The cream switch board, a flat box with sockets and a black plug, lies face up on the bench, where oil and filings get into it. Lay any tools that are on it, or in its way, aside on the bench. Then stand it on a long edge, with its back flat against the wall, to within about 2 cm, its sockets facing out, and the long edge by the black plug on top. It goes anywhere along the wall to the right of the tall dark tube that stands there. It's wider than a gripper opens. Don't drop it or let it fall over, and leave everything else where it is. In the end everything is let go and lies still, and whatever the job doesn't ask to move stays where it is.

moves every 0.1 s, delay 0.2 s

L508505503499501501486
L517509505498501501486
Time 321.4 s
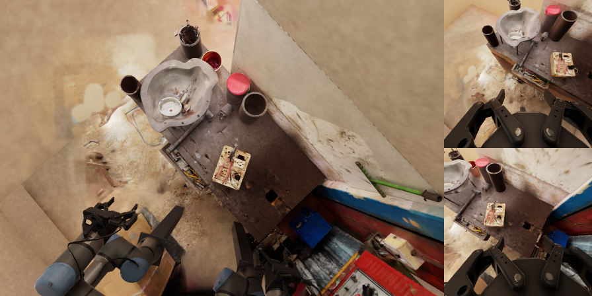C587 R555687169514588546596499473087 L412690208513588545596499473088

L537520512494502502487
L551528516492503503500
L563534520491504504500
L565534520491504504500
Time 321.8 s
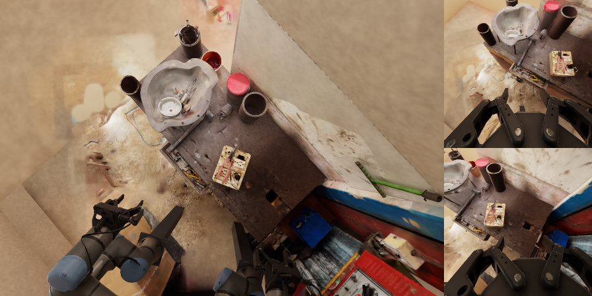C587 R555687169514588546596499473087 L420694210512590541596500471073

L566534521491504504500
L566535520490504504500
L566535520490504504500
L566535520490504504500
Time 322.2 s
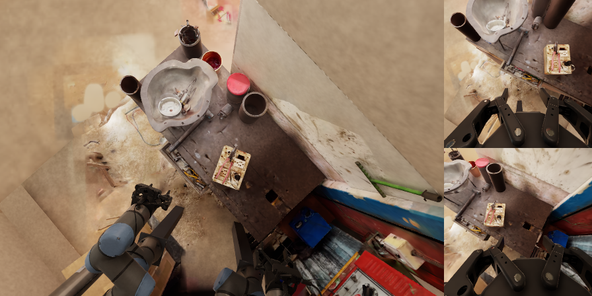C587 R555687169514588546596499473087 L443707218509595529594501467074

L566535521491504504500
L566535520491504504500
L566535521490504504500
L566535520490505504500
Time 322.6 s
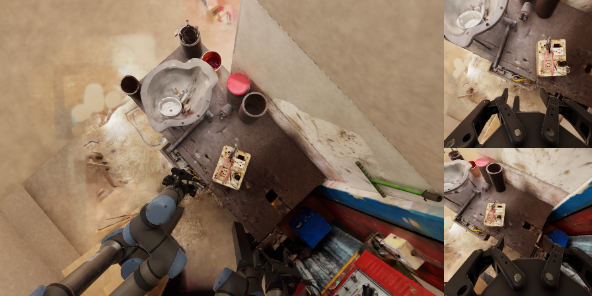C587 R555687169514588546596499473087 L467720226506598517592501462074

L564537520491504503500
L562538518492504503500
L557540517494502502500
L553541516496502502500
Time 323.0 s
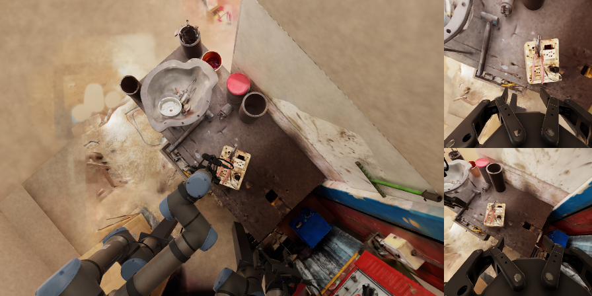C587 R555687169514588546596499473087 L490733234502600505590500457074

L546542514
L543541514
L531531509
L522522507
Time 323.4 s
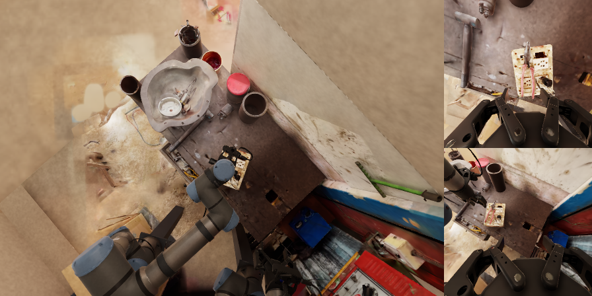C587 R555687169514588546596499473087 L508747240500600500589500455074

L510509502
L505505501
L502500500
hold
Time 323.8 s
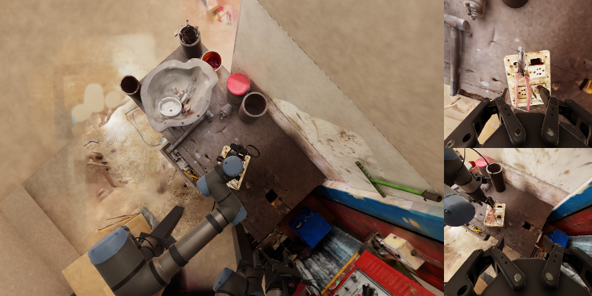C587 R555687169514588546596499473087 L515755242500600500589500455074

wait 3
L500507500
L500513501500499500500
L501528502500497500500
L501538503499495500500
L500545503499496500500
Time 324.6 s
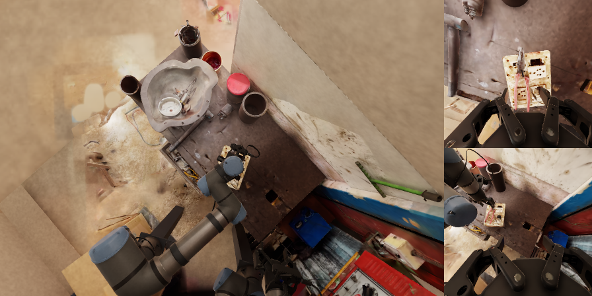C587 R555687169514588546596499473087 L516758242500600500590500456074

L499544502
L499533501
L499522500
L499511501
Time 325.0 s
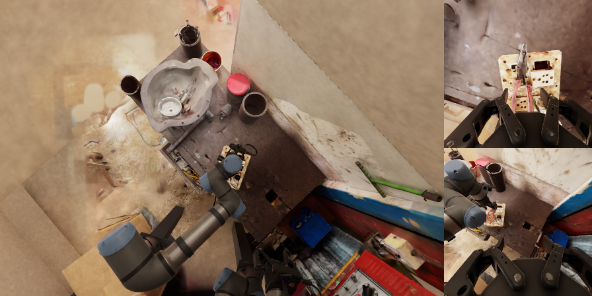C587 R555687169514588546596499473087 L516772243500600499591499459074

L499508500
L499504501
L499502500
hold
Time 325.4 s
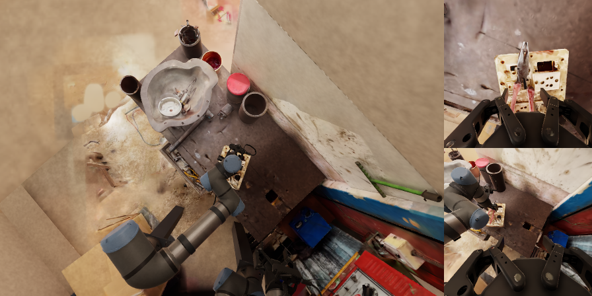C587 R555687169514588546596499473087 L516777243500600499591499459074

hold
hold
L499500501500500500460
L499500501500500500460
L499500501500500500460
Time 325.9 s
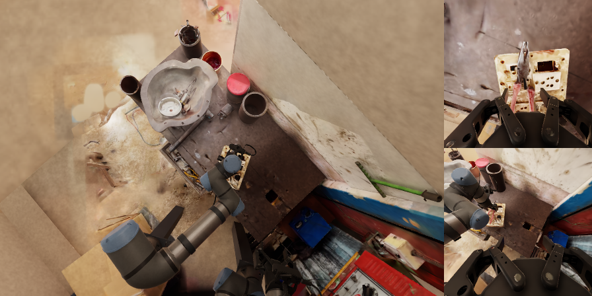C587 R555687169514588546596499473087 L516777243500600499591499459073

L500500500500500500460
L500500500500500500460
L500500500500500500460
L500493500500500500460
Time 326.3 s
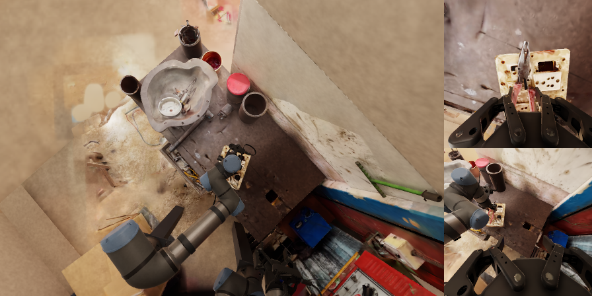C587 R555687169514588546596499473087 L516777243500600499591499459052

L500486500
L500469500
L501456501501500500490
L491458508
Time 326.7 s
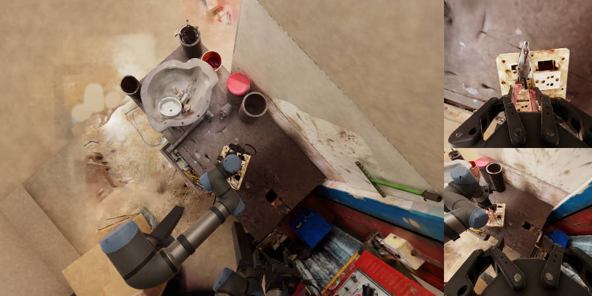C587 R555687169514588546596499473087 L516775243500600499591500459052

L481467515501502500490
L462486527501505499490
L452497535501508499490
L444508539501508500490
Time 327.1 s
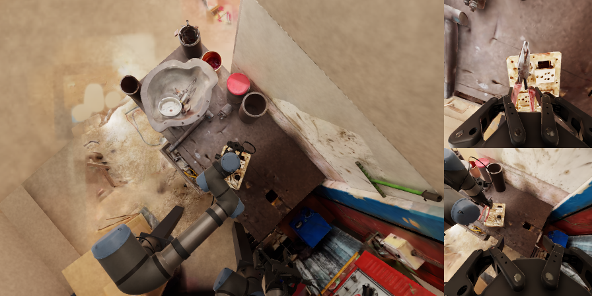C587 R555687169514588546596499473087 L511763246499600499591500458052

L446509538500508500490
L454519532500506500490
L462527527500505500490
L476540516
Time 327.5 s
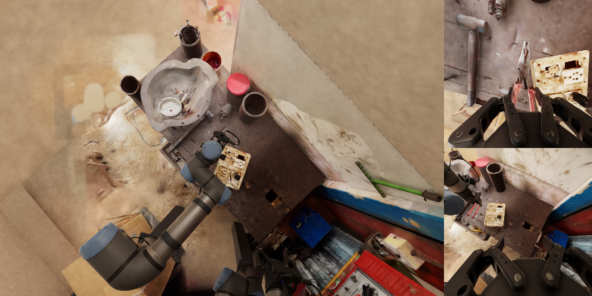C587 R555687169514588546596499473087 L492765259500600500586500449052

L484547511
L493551505
L495548504
L498534501
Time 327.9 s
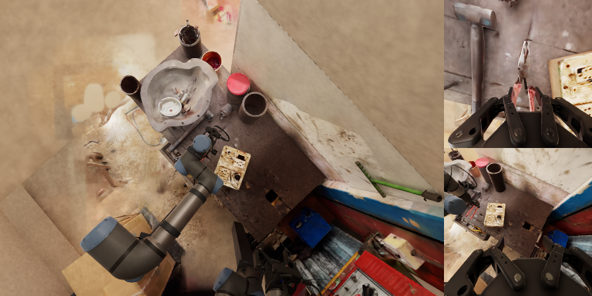C587 R555687169514588546596499473087 L483779265500600500584501446052

L499522501
L500509500
L500507500
L500503500
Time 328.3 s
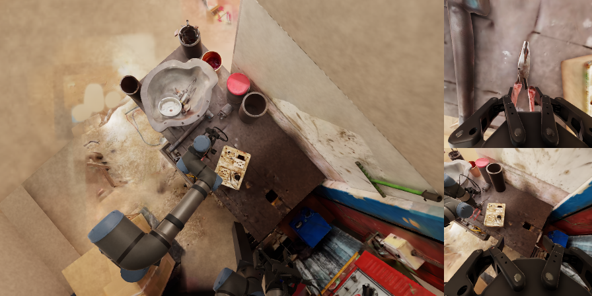C587 R555687169514588546596499473087 L482791266500600500584501447052

hold
hold
hold
R497507502500500502460 L500500500500501500517
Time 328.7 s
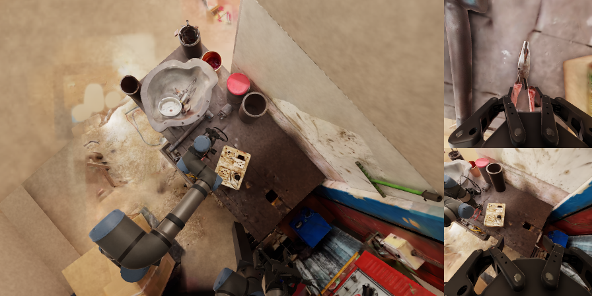C587 R555687169514588546596499473087 L482792265500600500584501447052

R494513504500500503460 L500499500500501500517
R487530510501500507460 L500499500500500500517
R483541514501500510460 L500499500500500500512
R479552517501500513460 L500491500
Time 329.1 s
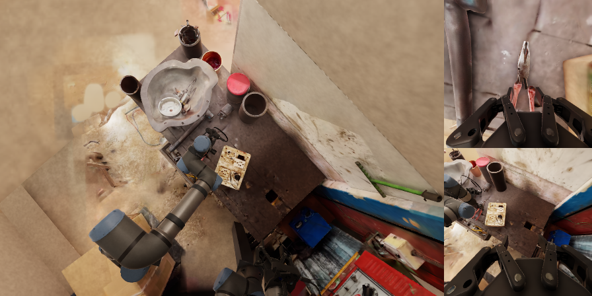C587 R553690169512588546596501473062 L482792265500600500584501446062

R478552517501501513460 L500484500
R477553517501501513468 L501463501
R477553517501501513484 L501449501
R478553518501500513492 L508442501500499500500
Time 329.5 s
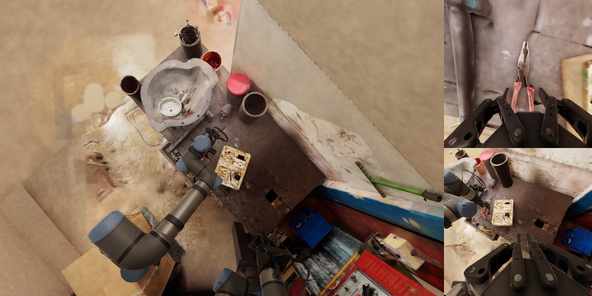C587 R546708175499588547595516472011 L482789265499600500584501446069

R478553518502500513500 L514448500
R477553517502500513500 L537465500499496502500
R477553517501500513500 L554480499499494503500
R477553517501500513500 L571495499498492504500
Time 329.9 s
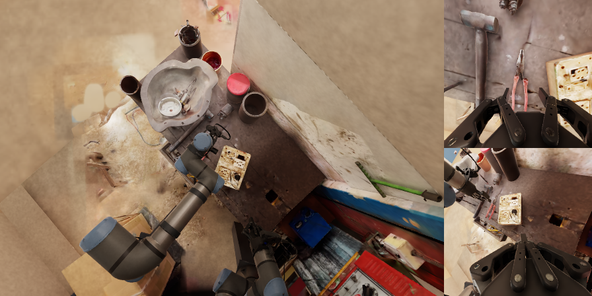C587 R538727181485586549591532472000 L485771266499600499585501447069

R478553517501500513500 L574501499497492504500
R477553516501501513500 L578503499497492505500
R477553517501501513500 L578503499497492505500
R478552516501500512500 L575504498498492505500
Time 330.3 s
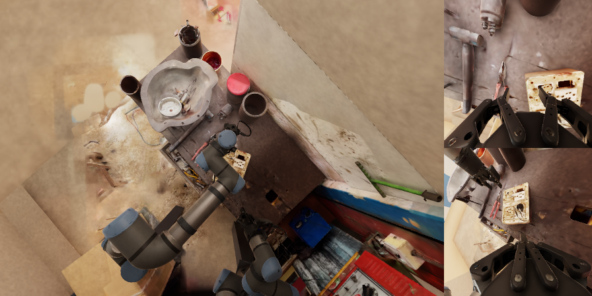C587 R530746188471582550584546473000 L510768266494600496589503455069

R479550516501500512500 L572504499498492504500
R484537511501500509500 L554503498498494503500
R488525508500500507500 L537502499498496502500
R495511503 L516502498
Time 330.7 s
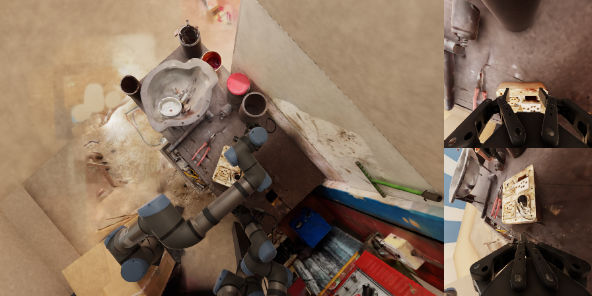C587 R522764193460576551576559473000 L536769267489599493593507464069

R497505501 L508501499
L501501498
hold
hold
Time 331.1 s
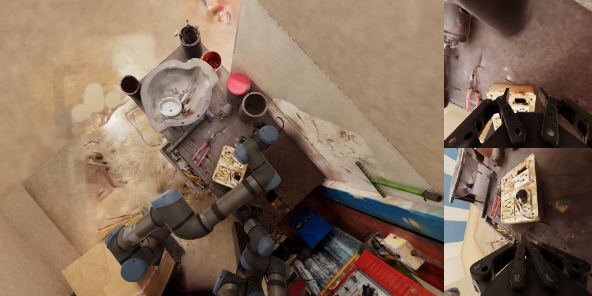C587 R520769195456574551574562473000 L543769267488599491594508466069

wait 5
R500504502 L500504500501500502460
R499508503501500500500 L500508500501500503460
R498519507501500502500 L499519499503500506460
R497527509501501503500 L498527498503500508460
R496534511501501504500 L498533497504500510464
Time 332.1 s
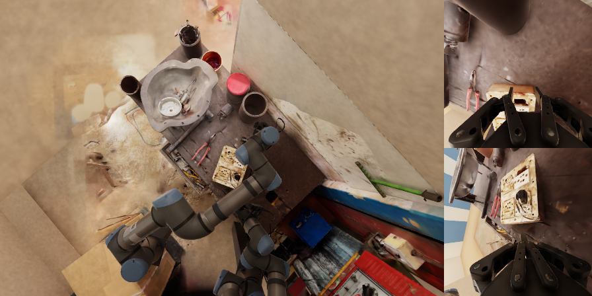C587 R520770196456574552574562474000 L543771266486599492594511467044

R496534511501500504500 L498534497503500510474
R498530513501500503500 L497528493503500508489
R502524515 L496522489502500505500
R504515515 L495513487
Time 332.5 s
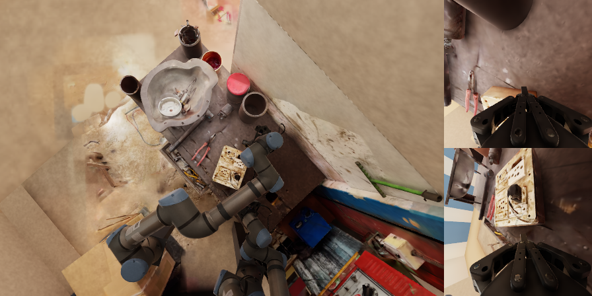C587 R518781199453571553571566474000 L542782265475597496592523467000

R505508512 L496503490
R503503508 L497499494
R502502505 L499498496
R501502502 L500498498
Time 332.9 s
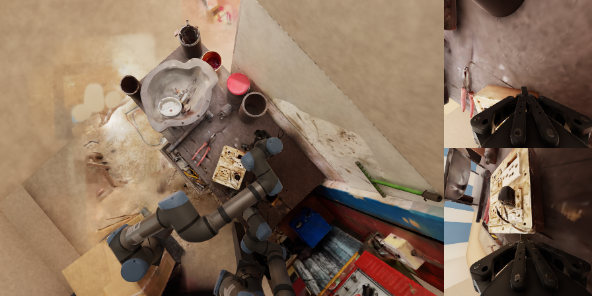C587 R519786204453570554570567475000 L541787261471596497591526468000

L500498499
L500498499
L500498499
hold
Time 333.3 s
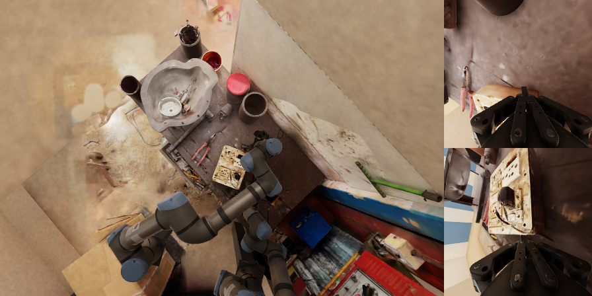C587 R519786205453570554570567475000 L540787261472596498591526468000

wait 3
R503496500499499498500 L499494499498499497500
R505491499498497495500 L499490498497498495500
R511483496497494489500 L497482497496495489500
R515479495496492485500 L495478497495492486500
R522477494496489483500 L496476497495489483500
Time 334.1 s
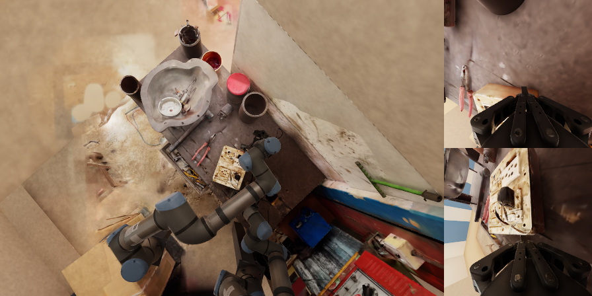C587 R520785204454573551573563475000 L540785260476597495593521469000

R527478496496488482500 L499477498495487483500
R525483498498490486500 L502483499497490487500
R521487501499493490500 L503487499498492490500
R517491502500495493500 L504492499498495493500
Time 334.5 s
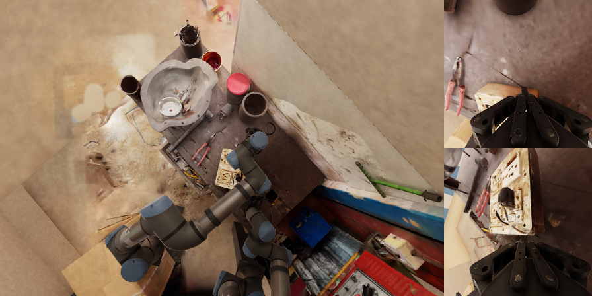C587 R527778202464584541587546483000 L540777260497599489598501481000

R518491502499495493500 L503492499498495493500
R518491502500495492500 L505492499498495493500
R514493503500496495500 L503494499499496495500
R513494504501496495500 L504494499499496496500
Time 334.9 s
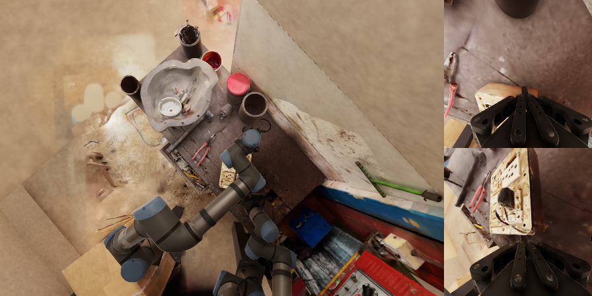C587 R533775201469588537592537488000 L541774260508599487599491488000

R515494505500497495500 L505495500499497496500
R518492505500496493500 L507493500499496494500
R519492505500496494500 L507494500499496494500
R518492505501496494500 L507493500499496494500
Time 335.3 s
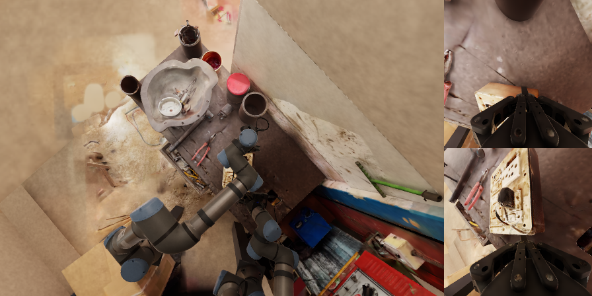C587 R538773202473590535595531493000 L543773261514598487599485493000

R518492505501496494500 L507494500499496494500
R513493505501497495500 L505495500499497496500
R514494505501497496500 L505495500499497496500
R515494506501497496500 L507495501499497496500
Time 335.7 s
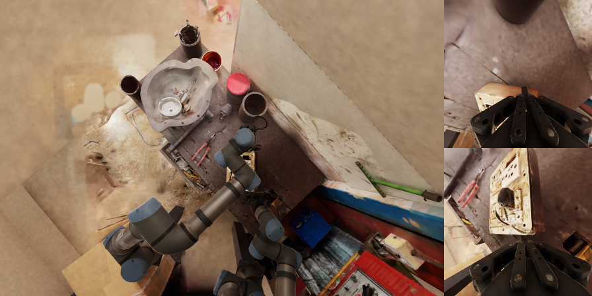C587 R544771202478592534597524498000 L545771262522597488597477498000

R518494507501496495500 L509496501499497495500
R517493507501496494500 L509495502499497495500
R517494507501496495500 L508496501499497495500
R518494507501497495500 L508497501499496495500
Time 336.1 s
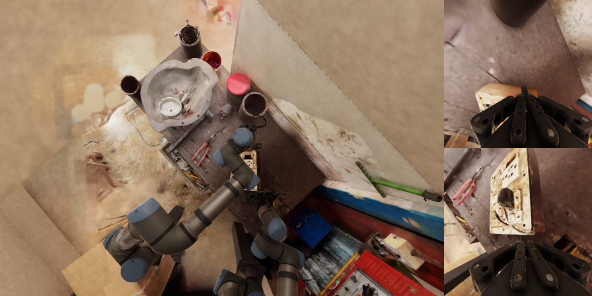C587 R548770204481592533598519502000 L548769263528595489596472502000

R518494507501497495500 L508497501500496495500
R514495506501497496500 L507496500500497496500
R513496506501497496500 L507496500500498496500
R514496507501497496500 L508496501499498496500
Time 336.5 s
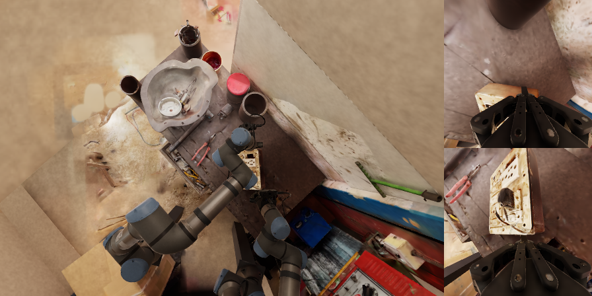C587 R554768205486593533599513506000 L550768264534594491594466507000

R517495508501497495500 L509496502499497495500
R518494508501496495500 L509497502499497495500
R517495507501496495500 L509498501500497495500
R517495507501496495500 L509498501500497496500
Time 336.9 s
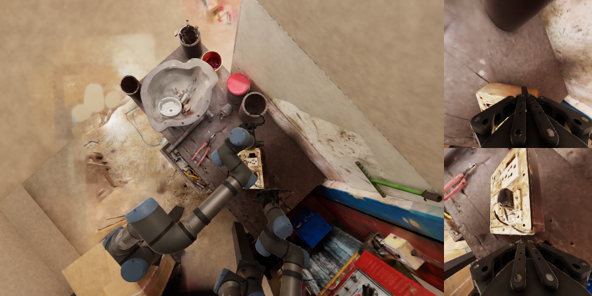C587 R559767207489594533599508510000 L553766266539592493592461510000

R517496508501497495500 L509499501500497496500
R515496507501497496500 L509497501500497496500
R515496507501497496500 L509498500500497496500
R516495507502497495500 L509499500499497496500
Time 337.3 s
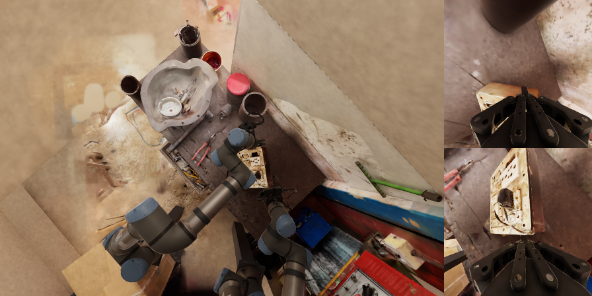C587 R564766209493594533599502515000 L556765267545589495589456513000

R517496508502497495500 L510499500500497495500
R517496508502496495500 L511499500500497495500
R517496509501496495500 L510499500500497495500
R517495509502496495500 L511498500500497495500
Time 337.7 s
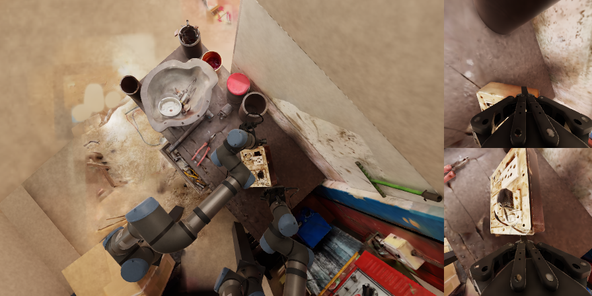C587 R570765210497594534598496518000 L558764269550587498586451517000

R517496508502496495500 L511499500500497495500
R514495507502497496500 L509500499500498496500
R514496507501497496500 L510500499500498496500
R515496508501497496500 L510500499500498496500
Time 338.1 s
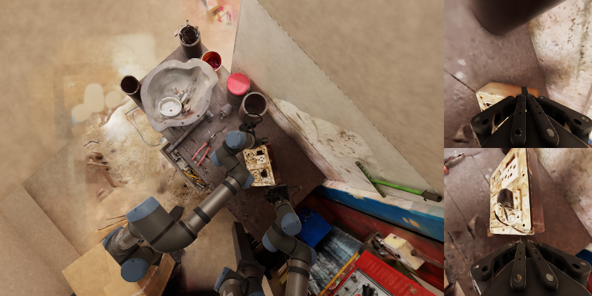C587 R575764213501594535597490523000 L561763270555583502582446520000

R517497509502496495500 L511500499500497496500
R517496509502496495500 L511499499501497496500
R516496509502496495500 L511500499501497496500
R516496509502496495500 L512500499501498495500
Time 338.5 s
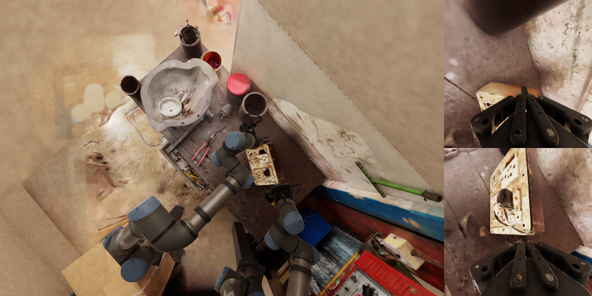C587 R581764215505593536595485527000 L564762271559581505578442523000

R516496509502496495500 L512500499500498495500
R514496507502497496500 L511500498500498496500
R513496508502497496500 L510500498500498496500
R513497509503497496500 L510500499501498496500
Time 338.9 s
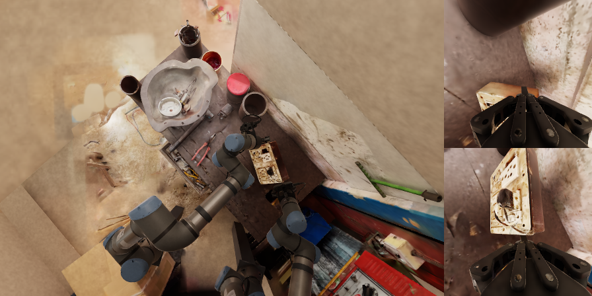C587 R586763217508592538593479531000 L567761273563577509573437525000

R515497510503496495500 L511500500501497495500
R516497510502496496500 L511500500501497496500
R516497510502496496500 L511501499501497496500
R516497510502496495500 L511500499501498496500
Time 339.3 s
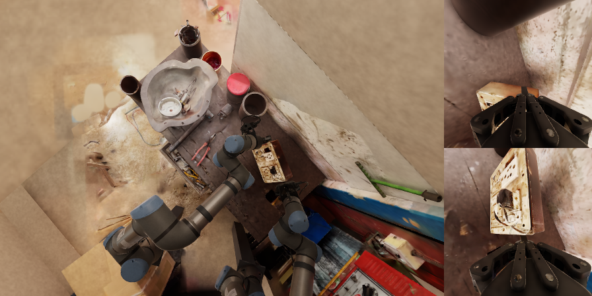C587 R591762219512591541590473534000 L570760274567573513569432527000

R515497510503496495500 L512500499501497495500
R511497508502497496500 L510500499501498496500
R511497509502497497500 L510500499501498496500
R511497510502496496500 L509501500502498496500
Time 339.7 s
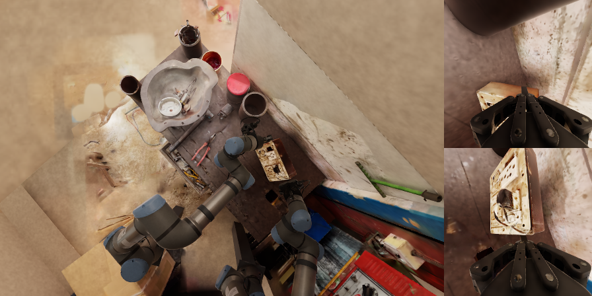C587 R597762222515589543587468537000 L572760276570569518564428528000

R515497512503496495500 L511501500502497496500
R514498511503496495500 L511501500502497496500
R514498511503496496500 L512500500501498496500
R514498511503496496500 L512500500501498495500
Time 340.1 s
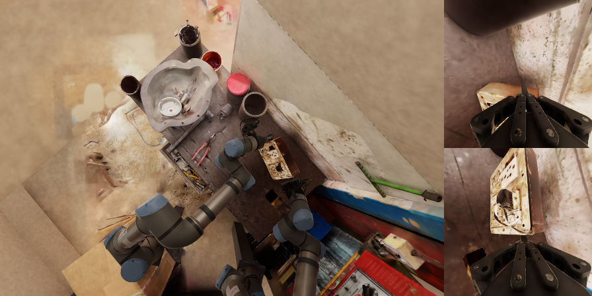C587 R601761225518587546584463540000 L574760277572565523559425529000

R514497512503496496500 L512499501502498495500
R509498509502497497500 L509500499501498496500
R509498509502496497500 L509500499502498497500
R509499510503496496500 L509500499502498496500
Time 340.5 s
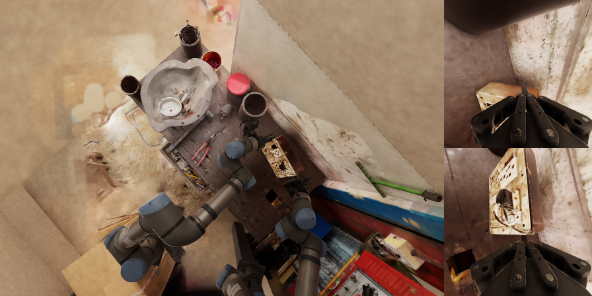C587 R606761228520585549580457542000 L577759279575561527554421529000

R513498513503495495500 L510501501503497495500
R512498513503495495500 L510501501502497495500
R513498513503495496500 L510500501502497495500
R512499513504495496500 L510500501502497495500
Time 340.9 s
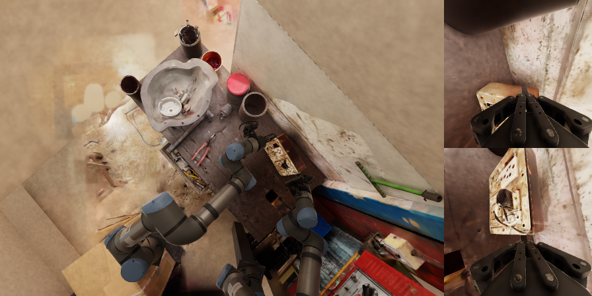C587 R610760231522583552576452544000 L579759281576556532548417529000

R509499511503496496500 L509500499502498496500
R509499510503496496500 L509500499503497496500
R508499510503496496500 L508500498503497496500
R509499511504495496500 L508500499503497495500
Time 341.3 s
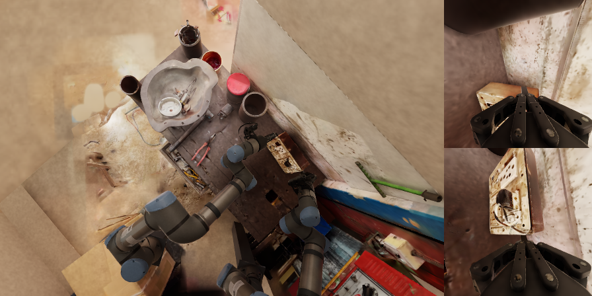C587 R615760234524579556571446546000 L581759283578551537542414529000

R508500511504495496500 L507502498502497495500
R507500510504496496500 L507502498502498496500
R506500509503496496500 L507500498503498496500
R505499508502496497500 L506501497502499497500
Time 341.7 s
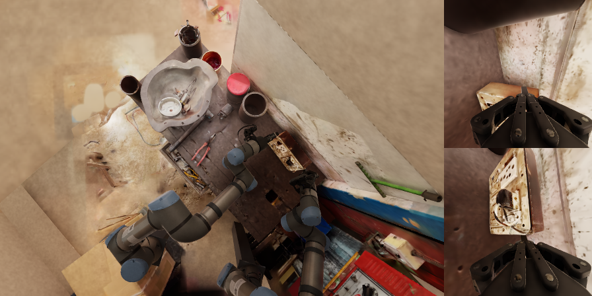C587 R618760237525576560566441547000 L582759284578545543536411527000

R504499507502497498500 L507500497502499497500
R503500507502498498500 L506500497502499497500
R502500507503498497500 L506501497502499497500
R503501507503497497500 L506501496502499497500
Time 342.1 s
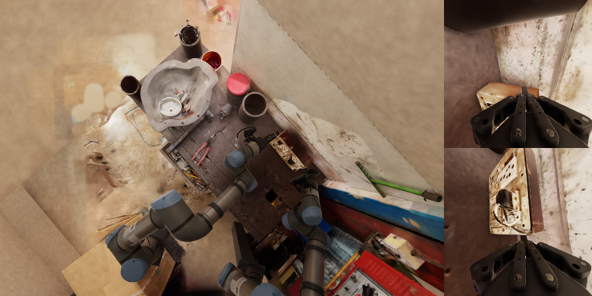C587 R621760239526573563562437548000 L583759285578541547532409526000

R503500506503497497500 L506502495502499497500
R502501505502497498500 L506501495502499497500
R501501505502497498500 L506500496502499497500
R500501505502498498500 L505501496
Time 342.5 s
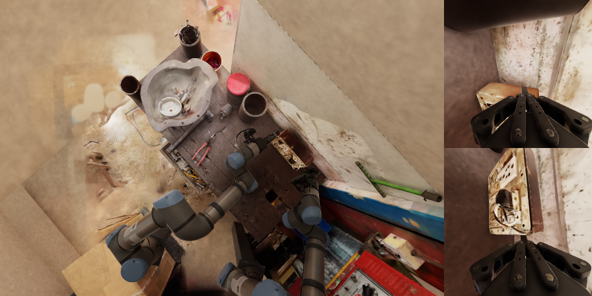C587 R622760241527570566558433547000 L583759285578536550528407524000

R500500505502498498500 L505501496502500498500
R500500505502498498500 L505501495
R500501504502498499500 L506501495502500498500
R500501504502498499500 L506500495
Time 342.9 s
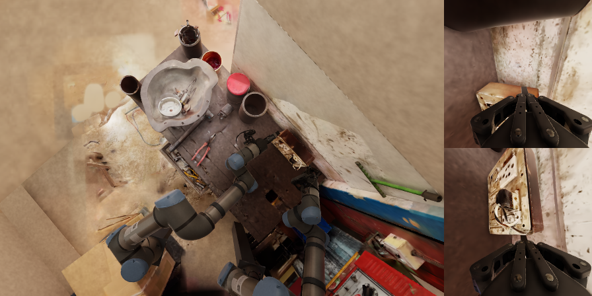C587 R623760242528568568555431547000 L583759285578533553525406522000

R499500504 L506500495501500498500
R498501504501498499500 L505500496
R499500504 L506500496501500498500
R499501505502498498500 L506500496
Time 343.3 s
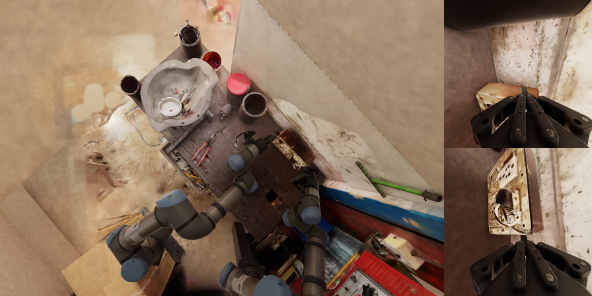C587 R624760243528567569554429546000 L583759285578531554523405521000

R500501504502498498500 L506501495502500498500
R500501505502498498500 L505501495
R499501504502498499500 L506501495502500498500
R498501504 L506500495502501498500
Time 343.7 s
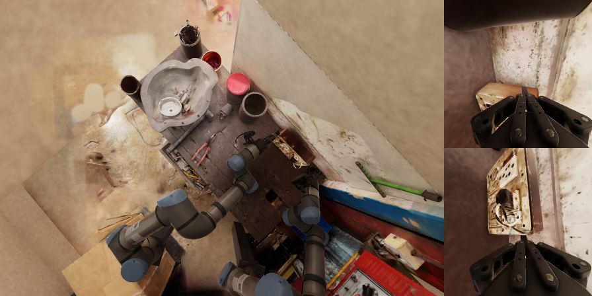C587 R625760243529565571551427545000 L584760286578529555521404520000

R498500503 L506500495
R497501502 L505500495
R497501502 L505500495
R497501503 L505500495
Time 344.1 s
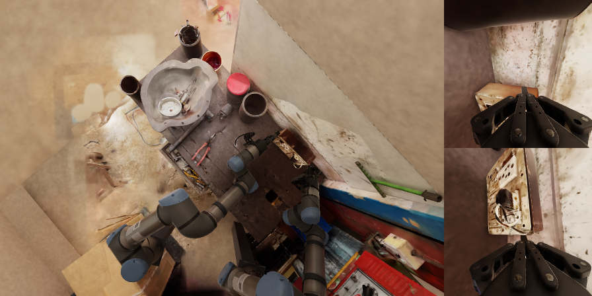C587 R625760244529563572550426545000 L584760286578526557519404518000

R497501503 L505500495
R497500503 L505500495
R497499502 L505501495
R497500502 L505501495
R497500502 L505501495
R497500502 L505500495
R497500502 L505500495
R497500502 L505500495
R497500502 L505500495
R499500504 L507500497
R501500506 L510501499
R502500508 L512501501
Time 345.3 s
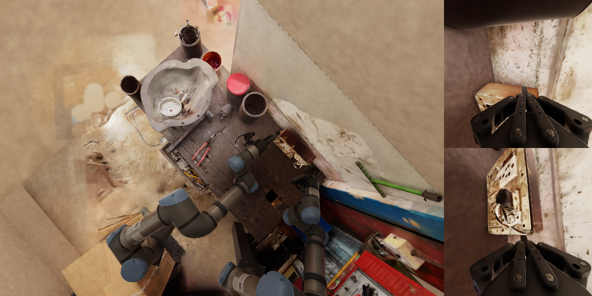C587 R626761244529563572550426545000 L584760286578526557519404518000

R501501507 L511501501
R501501507 L510501501
R501501506 L509501500
R501500506 L509502500
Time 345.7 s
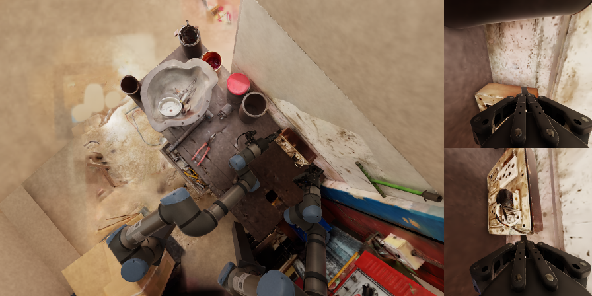C587 R627761245529563572550426545000 L586760288578526557519403518000

R500501505 L508502499
R500501505 L507502499
R499501505 L507502499
R499501504 L507502499
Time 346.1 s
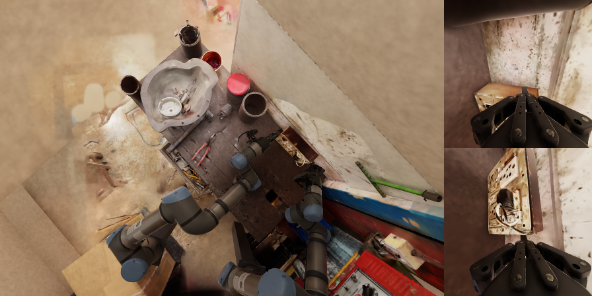C587 R629761247529563572550426545000 L588760289578526557519403518000

R499501504 L507502499
R499501504 L506503498
R499501504 L505503498
R499501504 L505503498
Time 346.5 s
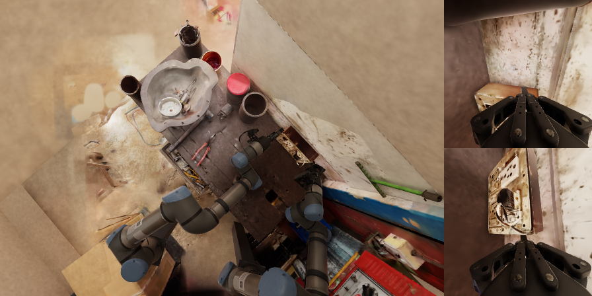C587 R629761247529563572550426545000 L589760290578526556519403518000

R499501504 L505503498
R499501504 L506503498
R498502503 L505504498
R498502503 L505505498
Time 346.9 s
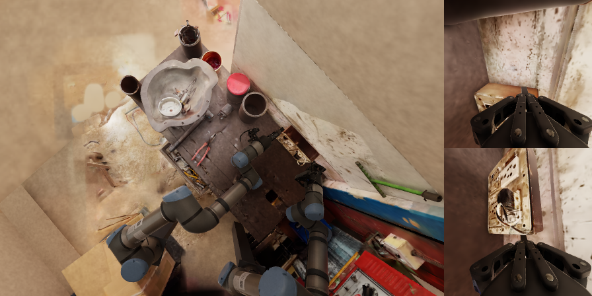C587 R630761248529563572550426545000 L590760291578526556519403518000

R498502503 L504506497
R499502504 L504506497
R499503504 L504506497
R498503503 L505506498
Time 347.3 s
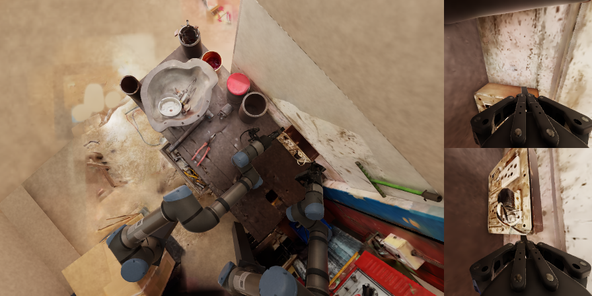C587 R630762248529563572550426545000 L590760291579526556519403517000

R498502502 L504505497
R497501502 L504504497
R497501502 L503504496
R497501502 L503503497
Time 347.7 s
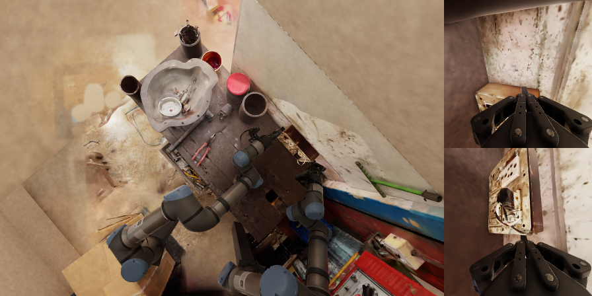C587 R631762248529563572550426545000 L591761292579525556519403517000

R497501502 L503503496
R497501502 L503503496
R497501502 L503503496
R497501502 L503503496
R497501502 L503503496
R497501502 L503503496
R497501502 L503503496
R497501502 L503503496
R499501500500499500540 L502503498499501500540
R501501498500499500540 L500503500499501500540
R502500491500499500540 L494502502499501500540
R503499485500499500540 L488501505499500501540
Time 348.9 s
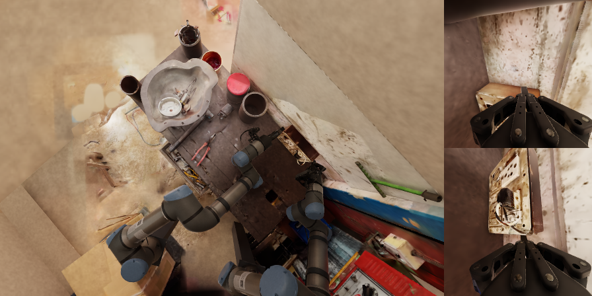C587 R631762248529563572550426545006 L591761292579526556519403518007

R491490470500500500540 L472492492498499503540
R477483460500500500540 L462479477497499504540
R466477452500500500535 L454474465496500505536
R467478453500500499522 L457474464496500504524
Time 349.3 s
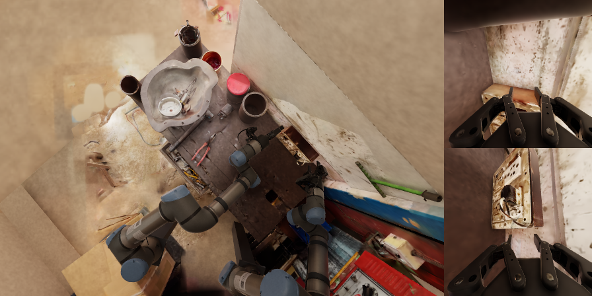C587 R629760241528563572550426545058 L585761290578529555521404520057

R468478455500500499508 L458476465496500504512
R469479456 L459476466497500504500
R477484467 L469482475498500503500
R485490477 L479487483498500502500
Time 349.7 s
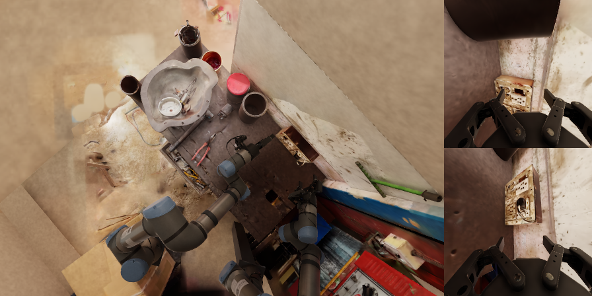C587 R617752225528563572549426545087 L569753277576536554527407525087

R494497490 L492494494
R498499495 L496496498
hold
hold
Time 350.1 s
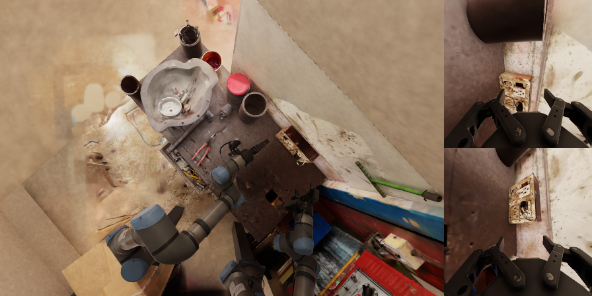C587 R612748217529563572549426545087 L562748271575539553529408527087

hold
hold
hold
hold
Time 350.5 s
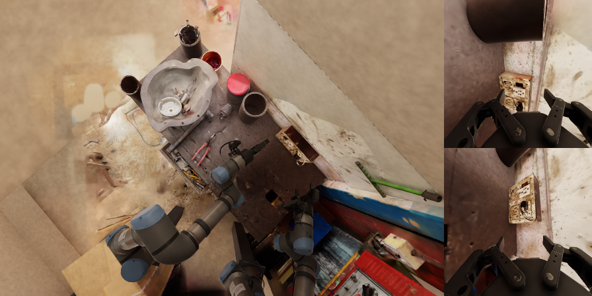C587 R612749217529563572549426545087 L562748271575539553529408527087

hold
hold
hold
hold
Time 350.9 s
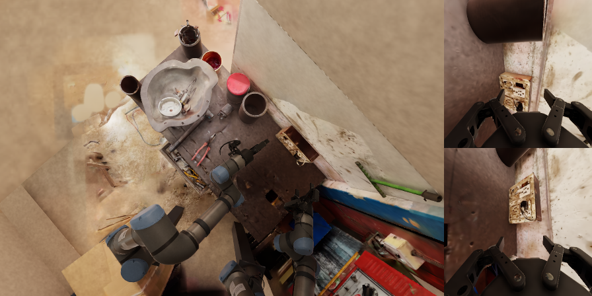C587 R612749217529563572549426545087 L562748271575539553529408527087

hold
hold
hold
hold
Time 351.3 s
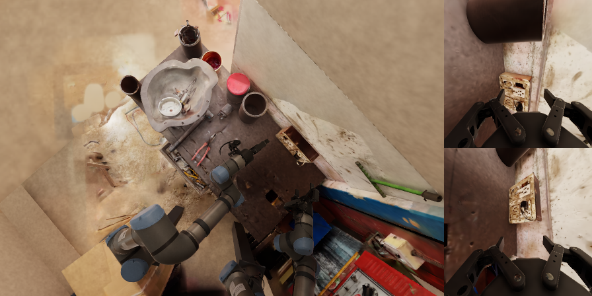C587 R612749217529563572549426545087 L562748271575539553529408527087

done
